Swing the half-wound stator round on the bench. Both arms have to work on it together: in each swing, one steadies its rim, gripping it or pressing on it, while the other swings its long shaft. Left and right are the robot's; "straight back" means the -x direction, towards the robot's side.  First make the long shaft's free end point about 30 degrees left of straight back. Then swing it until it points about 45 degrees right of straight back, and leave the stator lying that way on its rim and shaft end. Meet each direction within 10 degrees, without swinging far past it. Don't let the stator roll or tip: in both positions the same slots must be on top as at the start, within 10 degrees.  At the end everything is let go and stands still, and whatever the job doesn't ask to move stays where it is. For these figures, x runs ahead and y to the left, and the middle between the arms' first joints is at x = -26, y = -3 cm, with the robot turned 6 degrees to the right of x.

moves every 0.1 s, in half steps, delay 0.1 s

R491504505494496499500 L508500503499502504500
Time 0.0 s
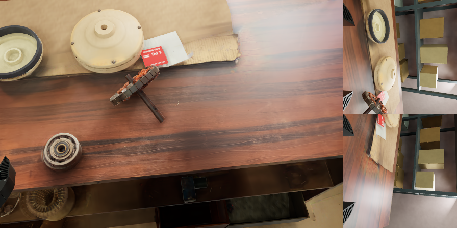C563 R582625319464525590593500538095e589649196 L421627304519526595598499481095e437650181

R485508510490490499500 L513502508501506506500
R471510518484482498491 L529502512500512512494
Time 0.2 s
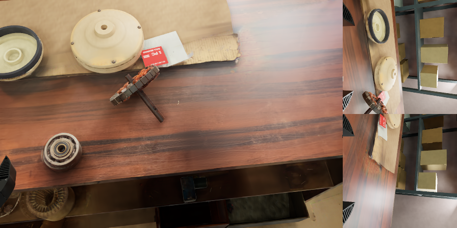C563 R581625319462527588592501539095e591649198 L422627304520526595598500480095e436650180

R463518523478478497491e588482582 L534508515498514516494e447470477
R454516526476474495488e592472599 L542508518500516518492e439466476
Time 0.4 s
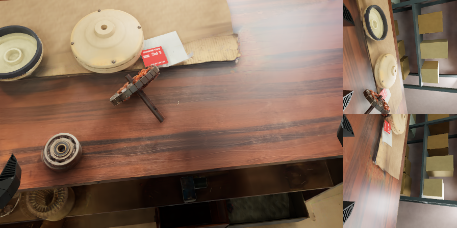C563 R576627321454535582588504548090e600648207 L425626306523527594597507475092e431647179

R454520526473474494491 L544516516500516518494
R446518525472472496491 L545516514500516518494
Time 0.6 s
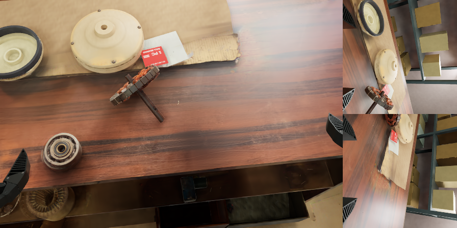C563 R571630323447544573583508555083e607645218 L429628308526528592594514470087e425644177

R444516525474472497494 L547514514498518518500
R439518522474474497492 L547514514498518518494
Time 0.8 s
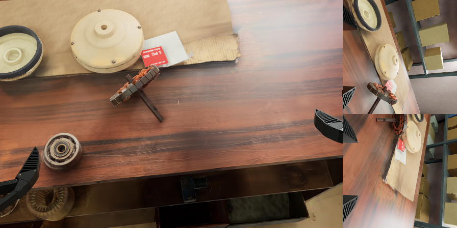C563 R565632325441551562577513563079e613641228 L434629309530530591591519464084e421642178

R441520522474476495494 L546514516500516518500
R441522520474476495491 L547514514502516518494e448472513
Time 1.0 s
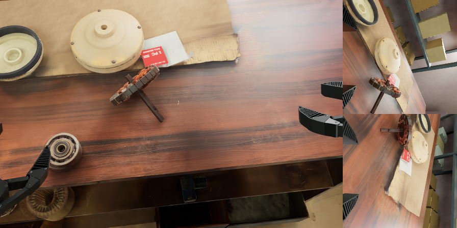C563 R560633327437555555573516567076e617636235 L437630311532532589588524460082e417641179

R435522518474476497494 L547514512500516516500e447472517
R456516510482486498500e519452553 L529514506499510510500
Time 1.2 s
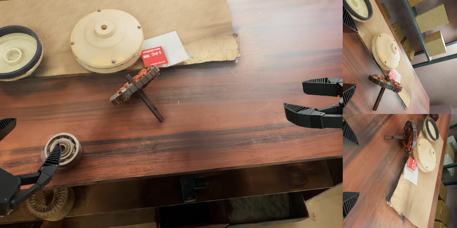C563 R551636329433562541565523572070e621629245 L443631312535534587583531454078e412638180

R458514511486488496494 L527510508499508510500
R444518509482484496495 L533512510500510514500
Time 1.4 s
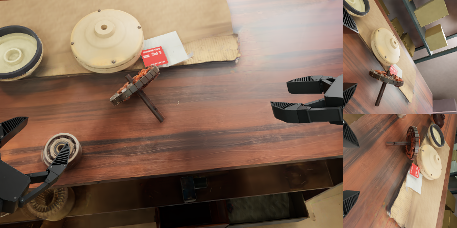C563 R549637329432564537563525573068e622625250 L445632313536535586582533452078e409636182

R445514507484486498500 L531508510500510512500
R445514507488488498493 L533508508501510510494
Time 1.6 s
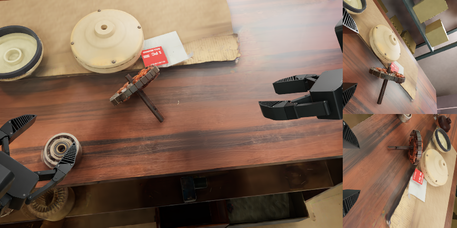C563 R542639330431567528559530575065e620622258 L449633314538537585578537449078e405635185

R437518506486488498495e477476553 L531510510500510512494
R433518503486486498500e472476555 L533512508498512512495
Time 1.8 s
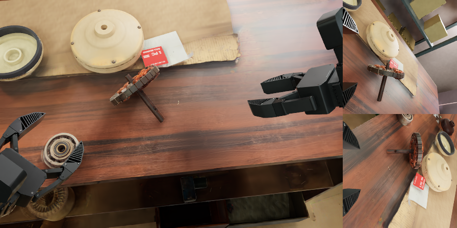C563 R535640331430568522556533576061e617620263 L452634315539539584574541446074e403634188

R436518508488490498494 L531512510499510510495
R430516507490490499495 L531510512501508510500
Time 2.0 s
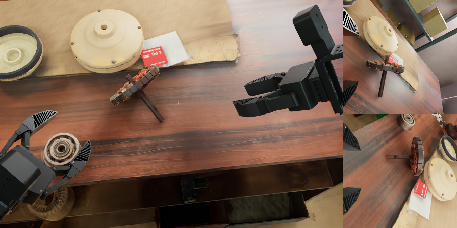C563 R529642332430569517553535577059e613619268 L455635316541540582571543444072e400632191

R427518504490490499500e457488547 L533510510500510512500e468478540
R453512506494494499500 L521506507501508508500e474480529
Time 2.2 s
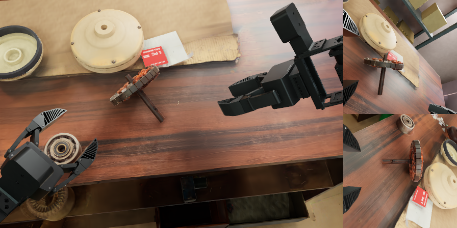C563 R523643332430570513551538577056e610619271 L458636317541541581568545442070e398631194

R455514506496496499495 L519508507499506506500
R451514508498498500495 L523508507499506506500
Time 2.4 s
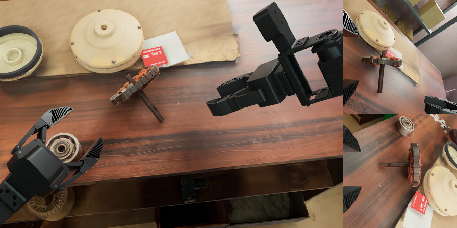C563 R518645333430570510550539578055e606618275 L460637317542543580565548440069e395629197

R447514503496496499500e479484523 L525506507499506506500
R459510505e493474521 L517506506501504506500
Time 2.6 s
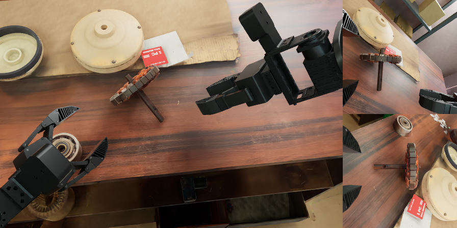C563 R511646333429570508548540578051e604617277 L463637318543544579562549439069e394628200

R475512509 L513504506501504506500
R479512505498500498495 L512504504499502504493
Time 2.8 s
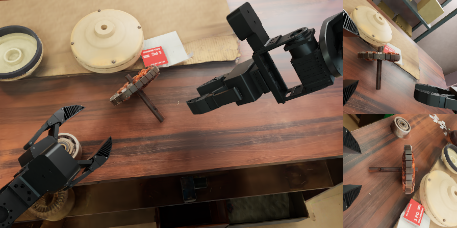C563 R509647334430571508549540578051e602615279 L464638318544544578560550438069e394628202

R479508503498500500495 L509504505500502502493
R483506504e507476509 L510502503500502502495
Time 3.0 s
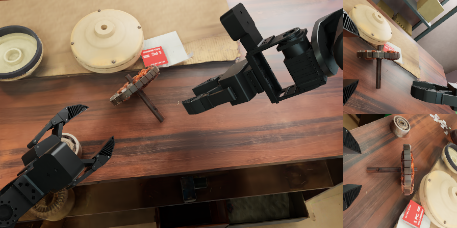C563 R507648334430571507548540578049e602615280 L465638319543545578560550438066e393628204

R487504504e515468508 L505502505
R497508506 L504500503e490490511
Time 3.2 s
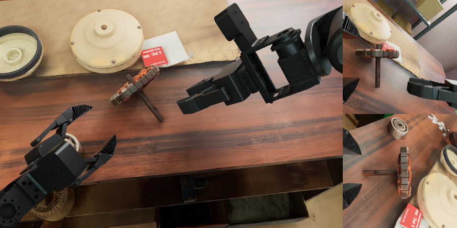C563 R505648334429570507548541578046e602613281 L466638319544545578559551437063e393627205

R492508503 L504500503e490488511
R490506503 L506502503500502502500
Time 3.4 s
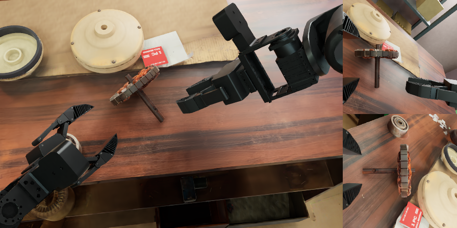C563 R505648334430571507549540578046e602612281 L466638319544545578559551438063e392627206

R488504502e503480506 L506504503
R494502503e507478505 L502502502
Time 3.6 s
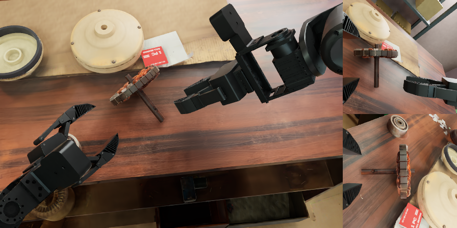C563 R502648334429570507548541578046e602611282 L467638319544545578558551437063e392626207

R504504503
R504502501
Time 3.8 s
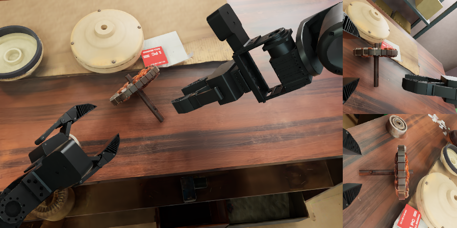C563 R502649335429571507548541578046e603609282 L467638320544545578558551437063e392626207

hold
hold
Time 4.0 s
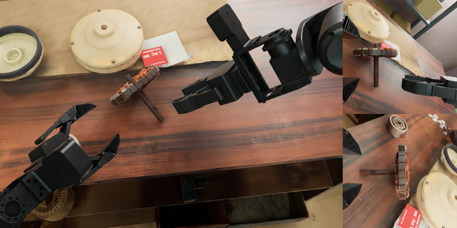C563 R503649335430571507548541578046e603609282 L467638320544545578558551437063e392626207

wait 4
R497500506 L499504504
R492500511500498500500 L497506510
R480506515500496500492 L497508522500498500490
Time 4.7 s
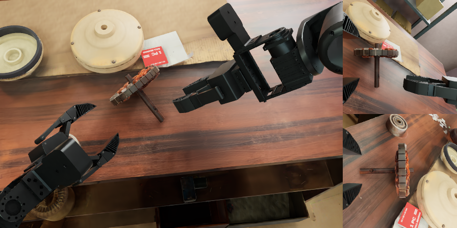C563 R503649336430571507549540578046e602609283 L467639320544546577558551437063e392626208

R472512516500496500492 L498512530502498500490
R464522515500498500489e474492517 L505516539502498500486
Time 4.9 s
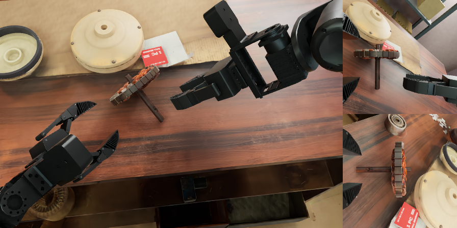C563 R500650338430571506547540578041e600608284 L467640323543545578559551438057e392627210

R460528515500498500493e472494516 L511520542500498500491
R459536507500498500491 L516520543500498500490
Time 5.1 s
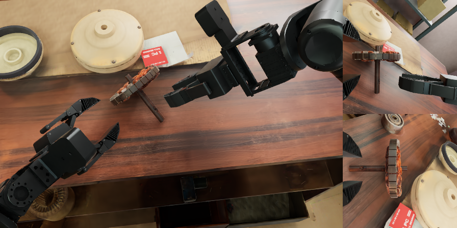C563 R496653340430571506547540579036e597608286 L467643327542546578559551438050e393628213

R461536503500498500494 L517520539500500500493
R468532500 L516516530500500500495
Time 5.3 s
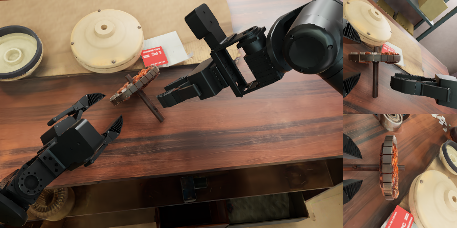C563 R493656340430571507547539579031e594609287 L469645331542546578559551438045e395630217

R474526499 L513510524
R478522499 L513508520
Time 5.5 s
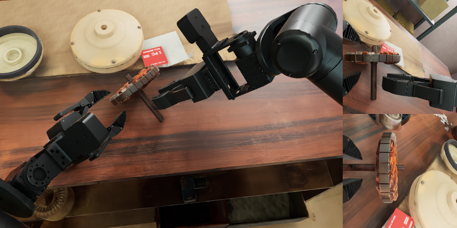C563 R490658341430571506547539579030e592610287 L470646334542546578559552438043e396631220

R480518497 L510508517
R484514498 L508506513
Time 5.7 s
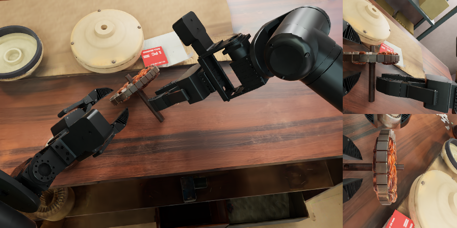C563 R488660341430571506547539579030e590611287 L471647335542546578559552438043e397632221

R488512498 L507504511
R488512498 L507502509
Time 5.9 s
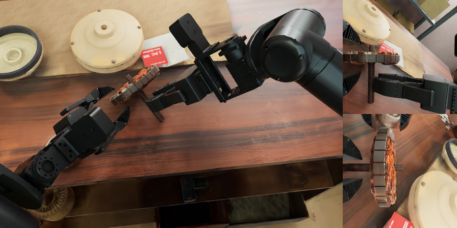C563 R487661341430571506547539579030e589611287 L471648337542546578559552438043e398633222

R486510496 L507502509
R488510496 L507502509
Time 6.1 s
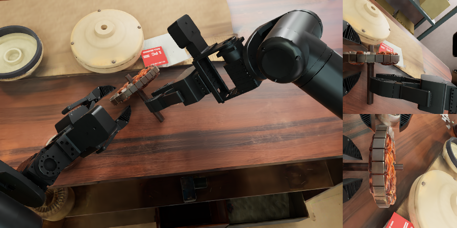C563 R486662341430571506547539579030e589611287 L472648337542546578559552438043e398633223

R490512499 L507502509
R492508497 L505502505
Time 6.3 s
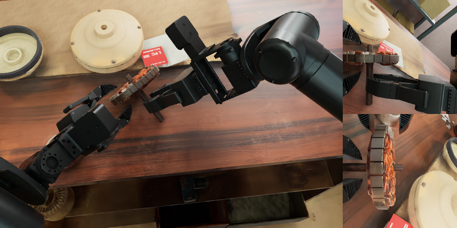C563 R486663341430571506547539579030e588612287 L472649338542546578559552438043e399633223

R494504497498500500470 L504500503500502498460
R496502497498500500470 L504498501500502498460
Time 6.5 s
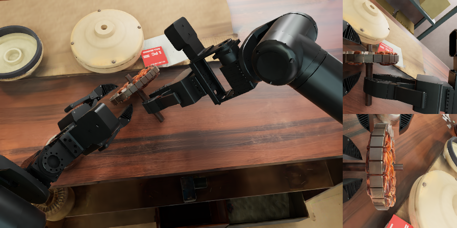C563 R485663341430571506547540579023e588612288 L473649338542546578559551438034e399633224

R496502497500500500477 L500498500500500500468
R500504502500500500486 L500498500500500500487
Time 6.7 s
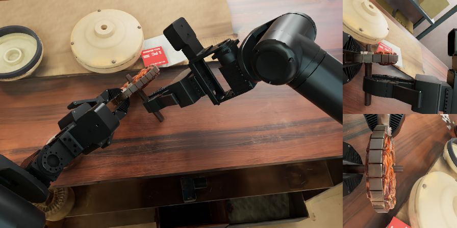C563 R485663340430571505546540579015e588612288 L473649339542546578559551438014e399633224

R500502502500500500486 L502498500500500500488
R500502502500500500486 L502500500500500500488
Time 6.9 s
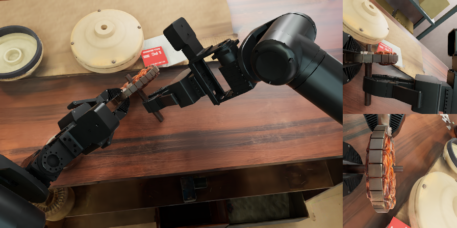C563 R485663340429571505546541579015e587612288 L473649339542546578559551438014e399633224

L502500500
hold
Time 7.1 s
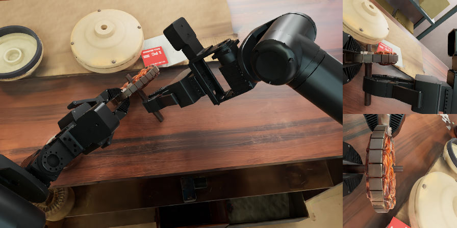C563 R485663341429571505546541579015e587612288 L473649339542546578559551438014e399633224

hold
L500500498
R498500498499506496504 L496498499498504498504
R497498496497510496500 L494496501497510496500
R493498493495516495500 L490496501495518495500
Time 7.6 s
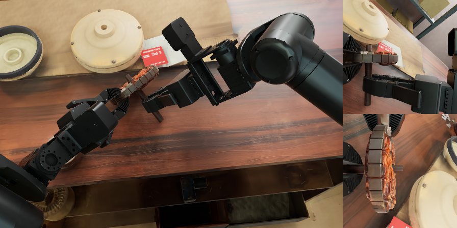C563 R484663340431572507549540577015e587612288 L472649339544546577558551436014e398632224

R491498489494520497500 L488496500497522496500
R488500486498526500500 L486498498498526498500
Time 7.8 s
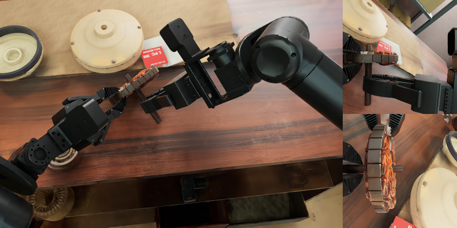C563 R483663339433573511556541572015e586615286 L471649339551547572553548431014e395629223

R486500482500532502500 L484498498498532498500
R484500482500534502500 L484498498498534498500
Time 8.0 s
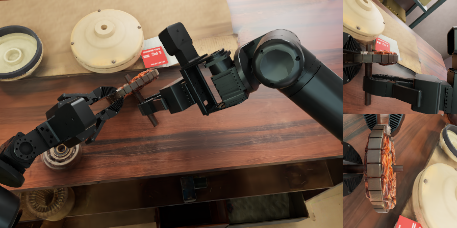C563 R482663338435573519564541565015e586620284 L469649339559547566545548425014e393627223

R484500484500532502500 L484498500500532500500
R484500486500532502500 L484498502500532500500
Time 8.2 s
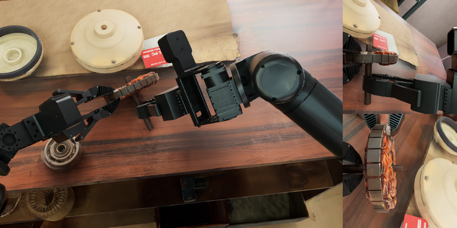C563 R480663336437573526571541557015e585625280 L468649338567547558536548420014e392625224

R482498485500532502500 L486498502500532500500
R482498487500534502500 L485498506500532498500
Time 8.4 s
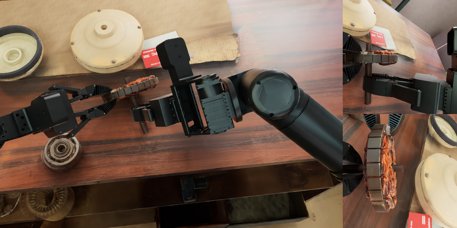C563 R478663335441573534577541549016e584630277 L466649338573547550526548416014e393625227

R483498488500534502500 L487496506500534498500
R483498490500532502500 L487496506500534498500
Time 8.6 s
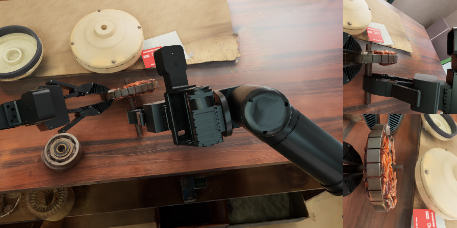C563 R477663334445573541583541539016e581634273 L465649339579547540516548414015e394625231

R481498491498532502500 L489496509500532500500
R481498493500534502500 L488496511500532500500
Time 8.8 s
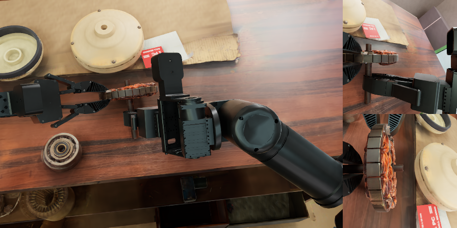C563 R475663333449573545586541531016e579637271 L464649339582547533508548413015e397626235

R481498493500534502500 L490498511500532498500
R483498494500530502500 L490498511498530498500
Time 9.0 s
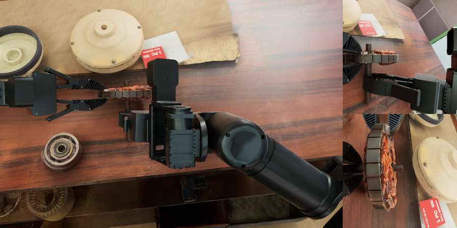C563 R473663332457573553590541518016e573641267 L463649340586547520494548413015e401626244

R484498496500526502500e472504496 L493498509498526498500
R488498496500520502500e485496508 L495498509500520500500
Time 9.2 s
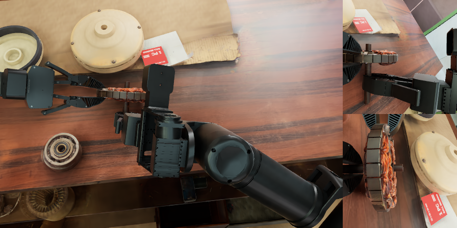C563 R472663332460573556591541511016e570642266 L463649340587547513488548413015e405626249

R490498497502516500500 L495498507502516500500
R488500496502516498500 L493500505504516499500
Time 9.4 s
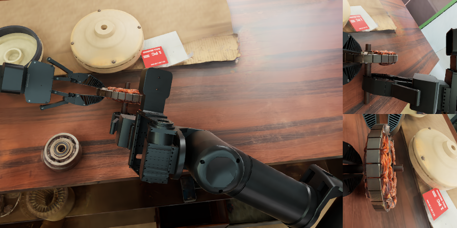C563 R471663332465572560591541503016e568643266 L462649341588547506480548415015e409624256

R488500496502514500500 L492500503502512498500
R490502499504512501500e490492511 L494500503502510498500
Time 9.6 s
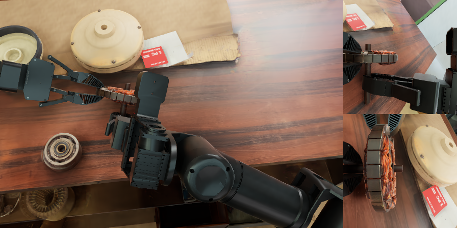C563 R470663332469572562592540500015e566643266 L462649341588547503476550416014e412623259

R490504499504512501500e494490515 L494502503504510499500
R496502499504504499500 L494502503502506498500
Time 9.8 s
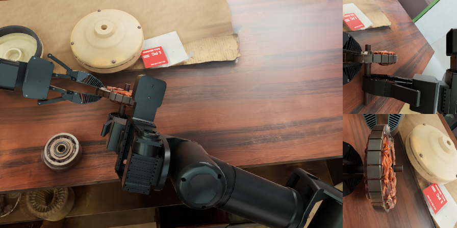C563 R469663332472571565591541495015e565642266 L462648341589546499473551419014e415622263

L496502501e501488508
L496502499e492492501
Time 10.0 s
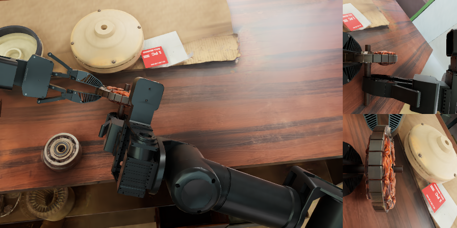C563 R469663332472570565591540495015e564642267 L462648341589545498472552419014e416621264

L496504499
L496502499
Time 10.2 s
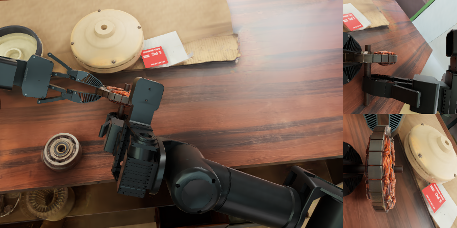C563 R469663332472570565591540495015e565642267 L462648341589545498472552419014e416620264

L496502499
L496502499
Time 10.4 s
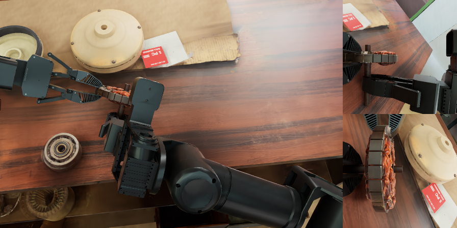C563 R469663332472570565591541495015e565642267 L462648341589545498472552419014e416620264

hold
hold
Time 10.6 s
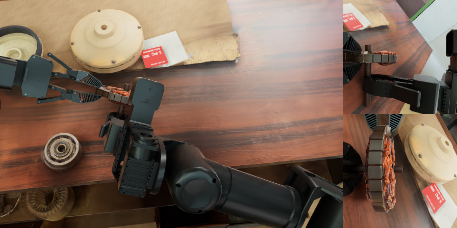C563 R469663332472570565591541495015e565642267 L461648341589545498472552419014e416620264

hold
R502500498498496500500 L500502498498496502500
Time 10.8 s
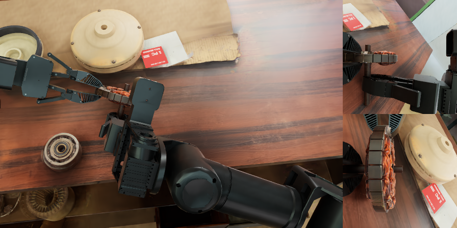C563 R469663332472570565591541495015e565642267 L461648341589545498472552419014e415620264

R504500499496492501500 L500500498498492502500
R508500497496488501500 L505500495498486500500
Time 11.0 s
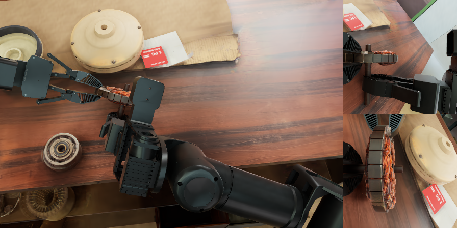C563 R469663331470571564591541498015e566641268 L461649341589546500474551418014e412621261

R512498498498484502500e541478526 L507498493498482500500
R515500496498478500500e553472529 L510500489498478500500
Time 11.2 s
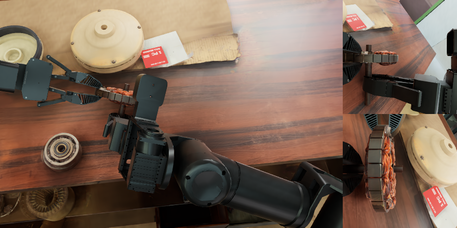C563 R470663331465571561591542503015e570639270 L462649341588546506479550416014e408622256

R517500496500476498500 L510500487500476500500
R519500496500472498500 L512500485500472500500e442496424
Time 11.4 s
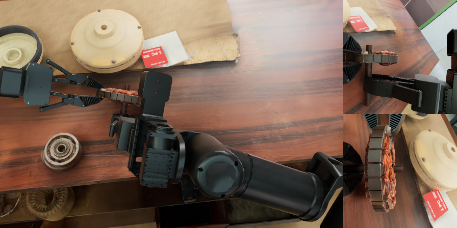C563 R471663331462572558591542509015e574637272 L462649340588546512485550415014e404623251

R521500497500470500500 L514498484500470500500e444488422
R522500499500470500500 L514498484500468500500
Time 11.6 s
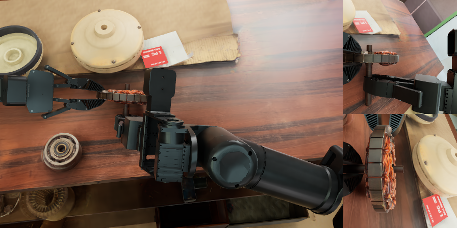C563 R473663331454572553589542521015e581634274 L463649338585547523496550413014e397622241

R520500501500470500500 L516498484500468500500
R520500503500468500500 L516498484500470500500
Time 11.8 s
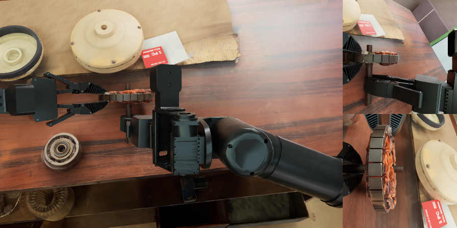C563 R475663330449572547586542530015e586631275 L464649337582547533507550414014e392620235

R520500503500468500500 L516498486500470500500
R522500505500470500500 L518498486498468500500
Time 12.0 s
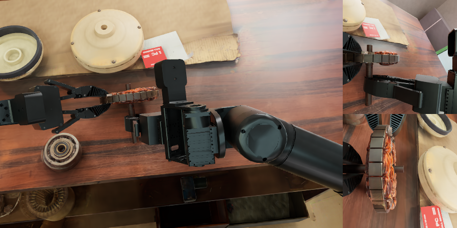C563 R477663330444571542583542538015e589628277 L465649336579547540513550414014e390618230

R521500507500470500500 L520498489498468500500
R519500509500468500500 L520498489500470498500
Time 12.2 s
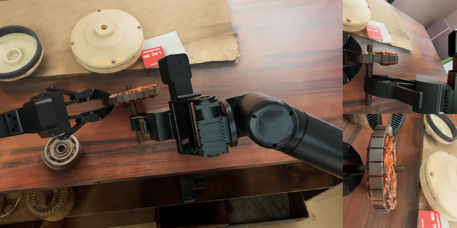C563 R479663331439571534576542549015e593624279 L467649335572548551526550417014e387616225

R519500509500468500500 L520498489500470498500
R517500510502470498500 L521498491500468500500
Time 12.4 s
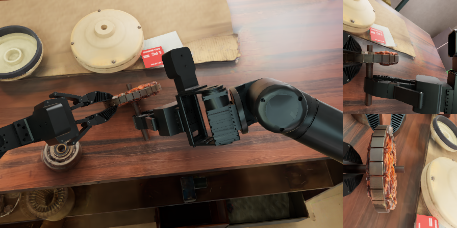C563 R481663331435571526570543558015e594620281 L469649334566547559535550421014e386615223

R517500510502470498500 L521496491500468500500e510524489
R517498510500468500500 L521496491500470500500e519536496
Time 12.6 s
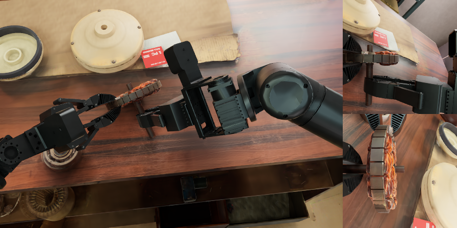C563 R483663332433571521565542563015e595617282 L470649334560548564542550424014e387616222

R517498510498468500500 L523496493500470498500
R515498512500470500500e483472520 L523496495500470498500
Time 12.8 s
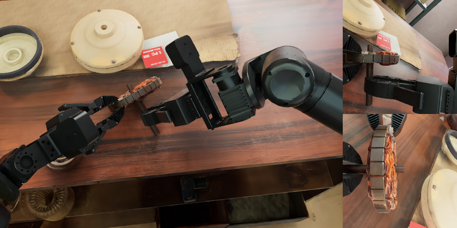C563 R484663333431571513557542571015e594614284 L471649333552548571550550429014e389620222

R512498514500470500500e481474520 L523496497500470498500
R505498509500482500500 L516496498498482498500
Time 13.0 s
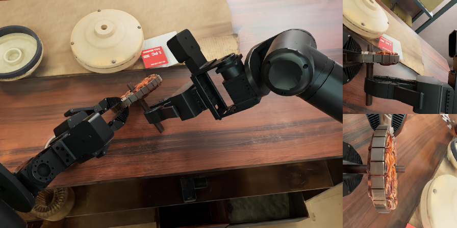C563 R487663334429571503546543578015e593610286 L473649333542548577559550437014e392625224

R503498508500484498500 L514496498500484498500
R505498509500482500500 L514496498500482498500
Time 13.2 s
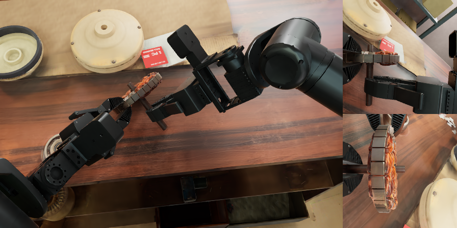C563 R487663335430571500543542580015e592608288 L474649333538548579563550440014e396629225

R503498508500484500500 L514496498500486500500
R503500506502486500500 L514496498500486500500
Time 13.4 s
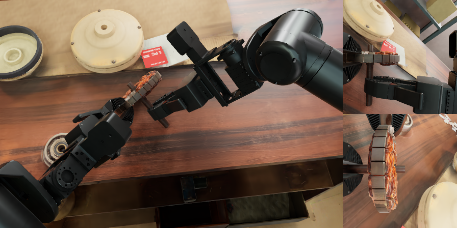C563 R488663336430571496539543582015e591606289 L475649333534548581565550443014e399632227

R503500508504484503500 L516496498502484500500
R501500506502488502500 L514496500502490500500
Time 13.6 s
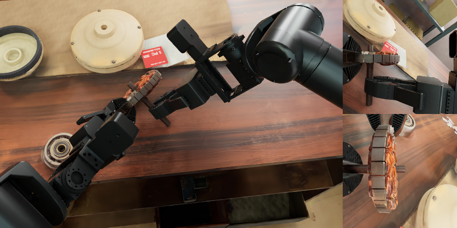C563 R489663336430571493534542584015e590605289 L476649333529548583568550447014e402635229

R499500504502492502500 L512496500502492500500
R499500504502490502500 L512496500502492500500
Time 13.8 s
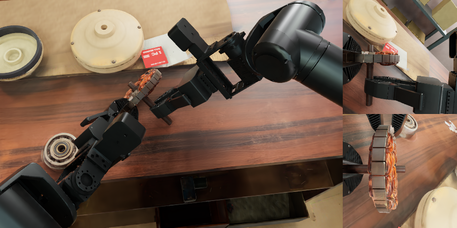C563 R489663337429570491531542585015e590604290 L476649333526548584570551450014e405638230

R497500504502492502500 L510496499
R496500501 L506496499
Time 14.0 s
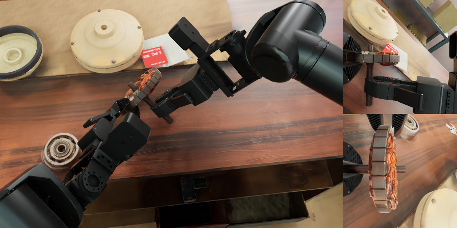C563 R490663337429570488527542586015e590603290 L477649333523547585571552452014e408639231

R494500499 L506496499
R494498499 L506496499
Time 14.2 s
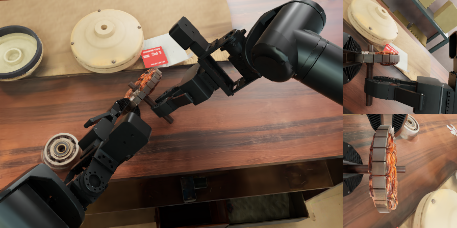C563 R490663337429570488527542586015e590603290 L477649333523547585571552452014e408640231

R494498499 L506496499
R494500499 L504496499
R496500499 L504496499
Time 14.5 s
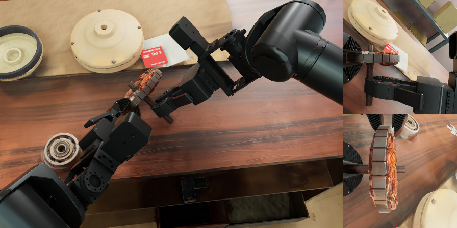C563 R490663337429570488527542587015e590603290 L477649333523547585571552452014e408640231

R496500499 L504496499
R496500499 L504498499
R496500499 L504498499
R496500499 L504498499
R496500499 L504498499
R496500499 L504498499
R496500499 L504498499
R496498499 L504498499
R496500499
R496500499
R496500499
R496500499
R496498499
R498500500500500500490 L502500500500500500490
R500500502 L502502500
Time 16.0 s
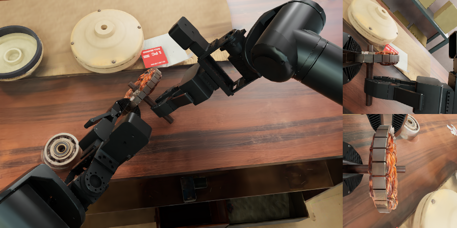C563 R490663337429570488527542587015e590603290 L477649333523547585571552452014e408640231

R502500502500500500518
R502498500500500500518
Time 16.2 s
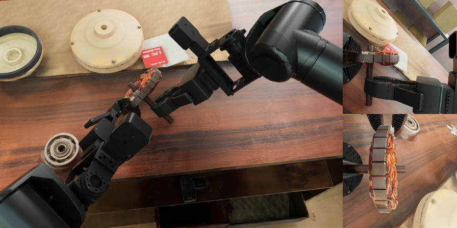C563 R490664337429570488527542587016e590603290 L477649333523547585571552452014e409640231

R504496501500500500515
R504492503500500500506 L494502503
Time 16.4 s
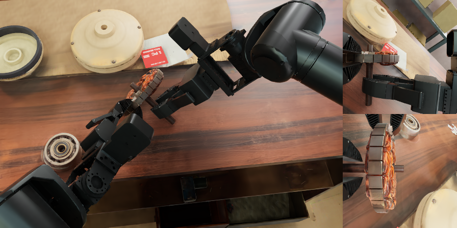C563 R490664337430570488527542587030e590603290 L478649333523547585571551452014e409640231

R516482504 L494500501500500500528e489490505
R526472505 L494500499500500500528e487488504
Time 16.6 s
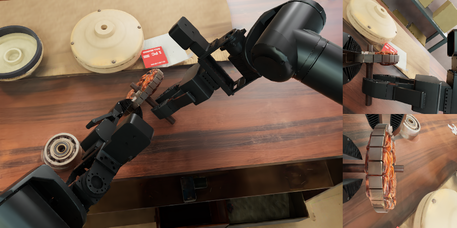C563 R490663337430570488527542587031e590603290 L479649332524547585571551452015e408640231

R537460507500502502509 L491496495500500502527
R539450507500500502509 L494490487500504502513
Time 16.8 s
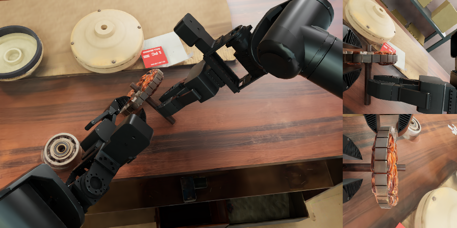C563 R493661338430570488528542587032e592601290 L479648332525546585571551452035e407639231

R525466507500500500507 L493494491500502500506
R523468507502500500507 L500480486502508498506
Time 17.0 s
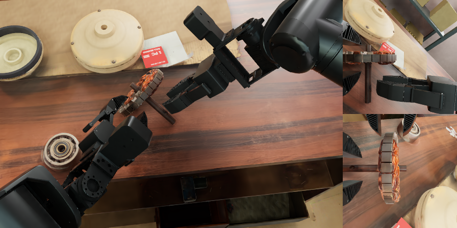C563 R498656339430570488528542587039e595599289 L479646331526546585570551451043e405638231

R532464504500500502505 L509464475504514497505e461468489
R527466508500500502505 L509462481506512499506
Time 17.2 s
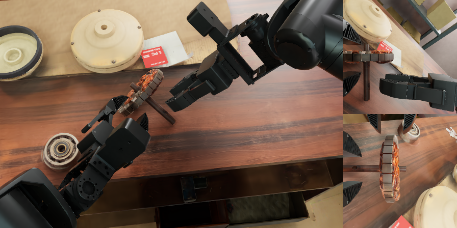C563 R501654339430570488527542587042e597597289 L481643328532544584568551447047e403635230

R514480504 L501476492504506501500
R504488501 L501486496502504500500
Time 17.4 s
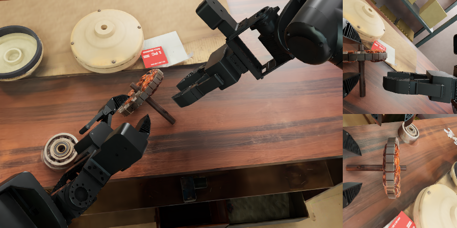C563 R502652339430570488527542587044e598596289 L481640327534543584567552446049e401633229

R506492501 L500490498
R506490501 L500492498500502500500
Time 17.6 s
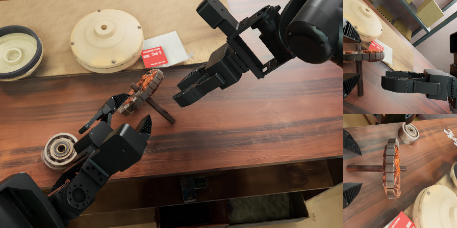C563 R502651339430570488527542587045e598596289 L482638327536542584566552446050e400633230

R506492501 L500494498e486484500
R506490501 L498494498502502498500e484482500
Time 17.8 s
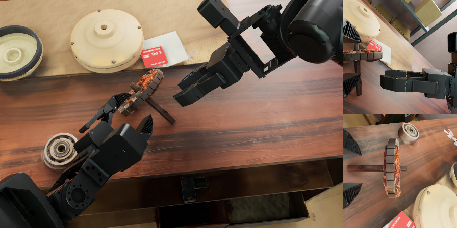C563 R503651340430570488527542587045e598596289 L483637326537542583566551445050e399632230

R506490501 L496494499
R504492501 L494502497
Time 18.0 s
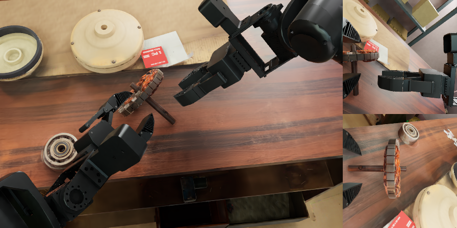C563 R503651340430570488527542587045e599595289 L483636326538540583566552445050e399631230

R502494500 L496502499
R502494500 L496504501
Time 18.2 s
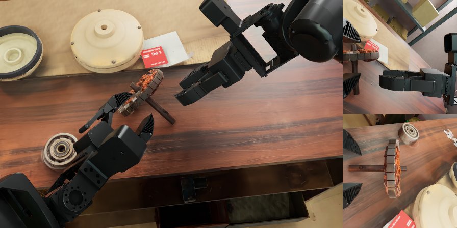C563 R503651340430570488527542587045e599595289 L483636326538540583566552445050e399631230

R502494500 L494504501e492490501
R502496500 L494506501e492490501
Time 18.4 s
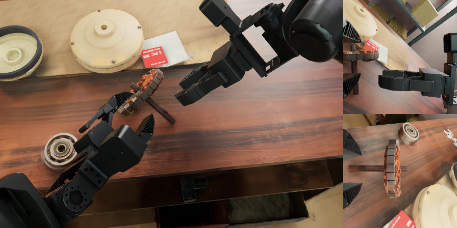C563 R503650340430570488527542587045e599595289 L484636326538540583566551445050e398631230

L492506503
L496506501
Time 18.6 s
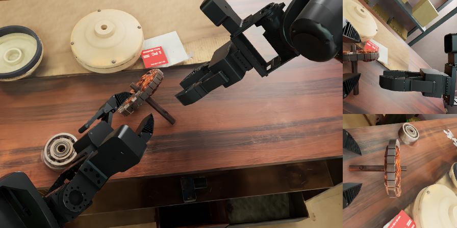C563 R503650340430570488527542587045e599595289 L483636326538540583566552445050e398630230

L496504501
L498502500
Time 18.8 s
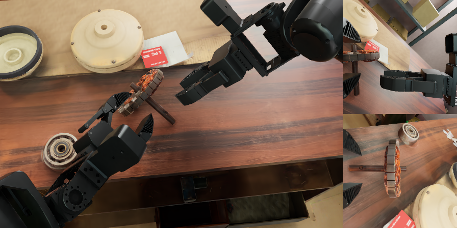C563 R503650340430570488527542587045e599595289 L483636326537540583566552445050e398630230

L500502500
hold
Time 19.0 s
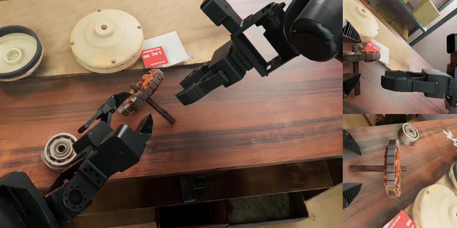C563 R503650340430570488527542587045e599595289 L483636326537541583566552445050e398630230

hold
hold
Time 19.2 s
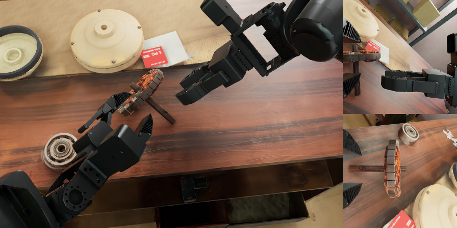C563 R503650340430570488527542587045e599595289 L483636326537541583566552445050e398630230

hold
hold
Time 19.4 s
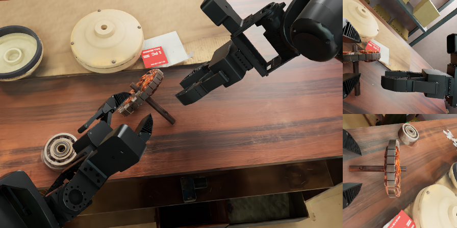C563 R503650340430570488527542587045e599595289 L483636326537541583566552445050e398630230

hold
hold
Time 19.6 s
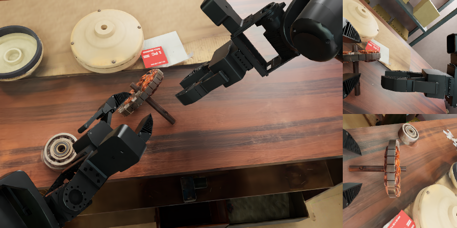C563 R503650340430570488527542587045e599595289 L483636326537541583566552445050e398630230

hold
hold
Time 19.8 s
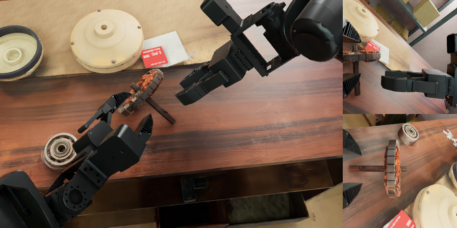C563 R503650340430570488527542587045e599595289 L483636326537541583566552445050e398630230

hold
hold
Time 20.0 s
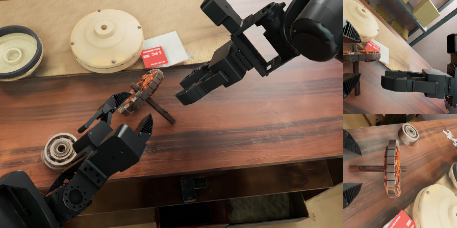C563 R503650340430570488527542587045e599595289 L483636326537541583566552445050e398630230

hold
hold
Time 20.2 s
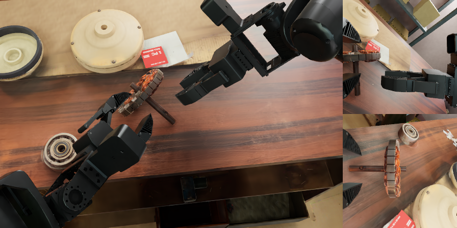C563 R503650340430570488527542587045e599595289 L483636326537541583566552445050e398630230

done
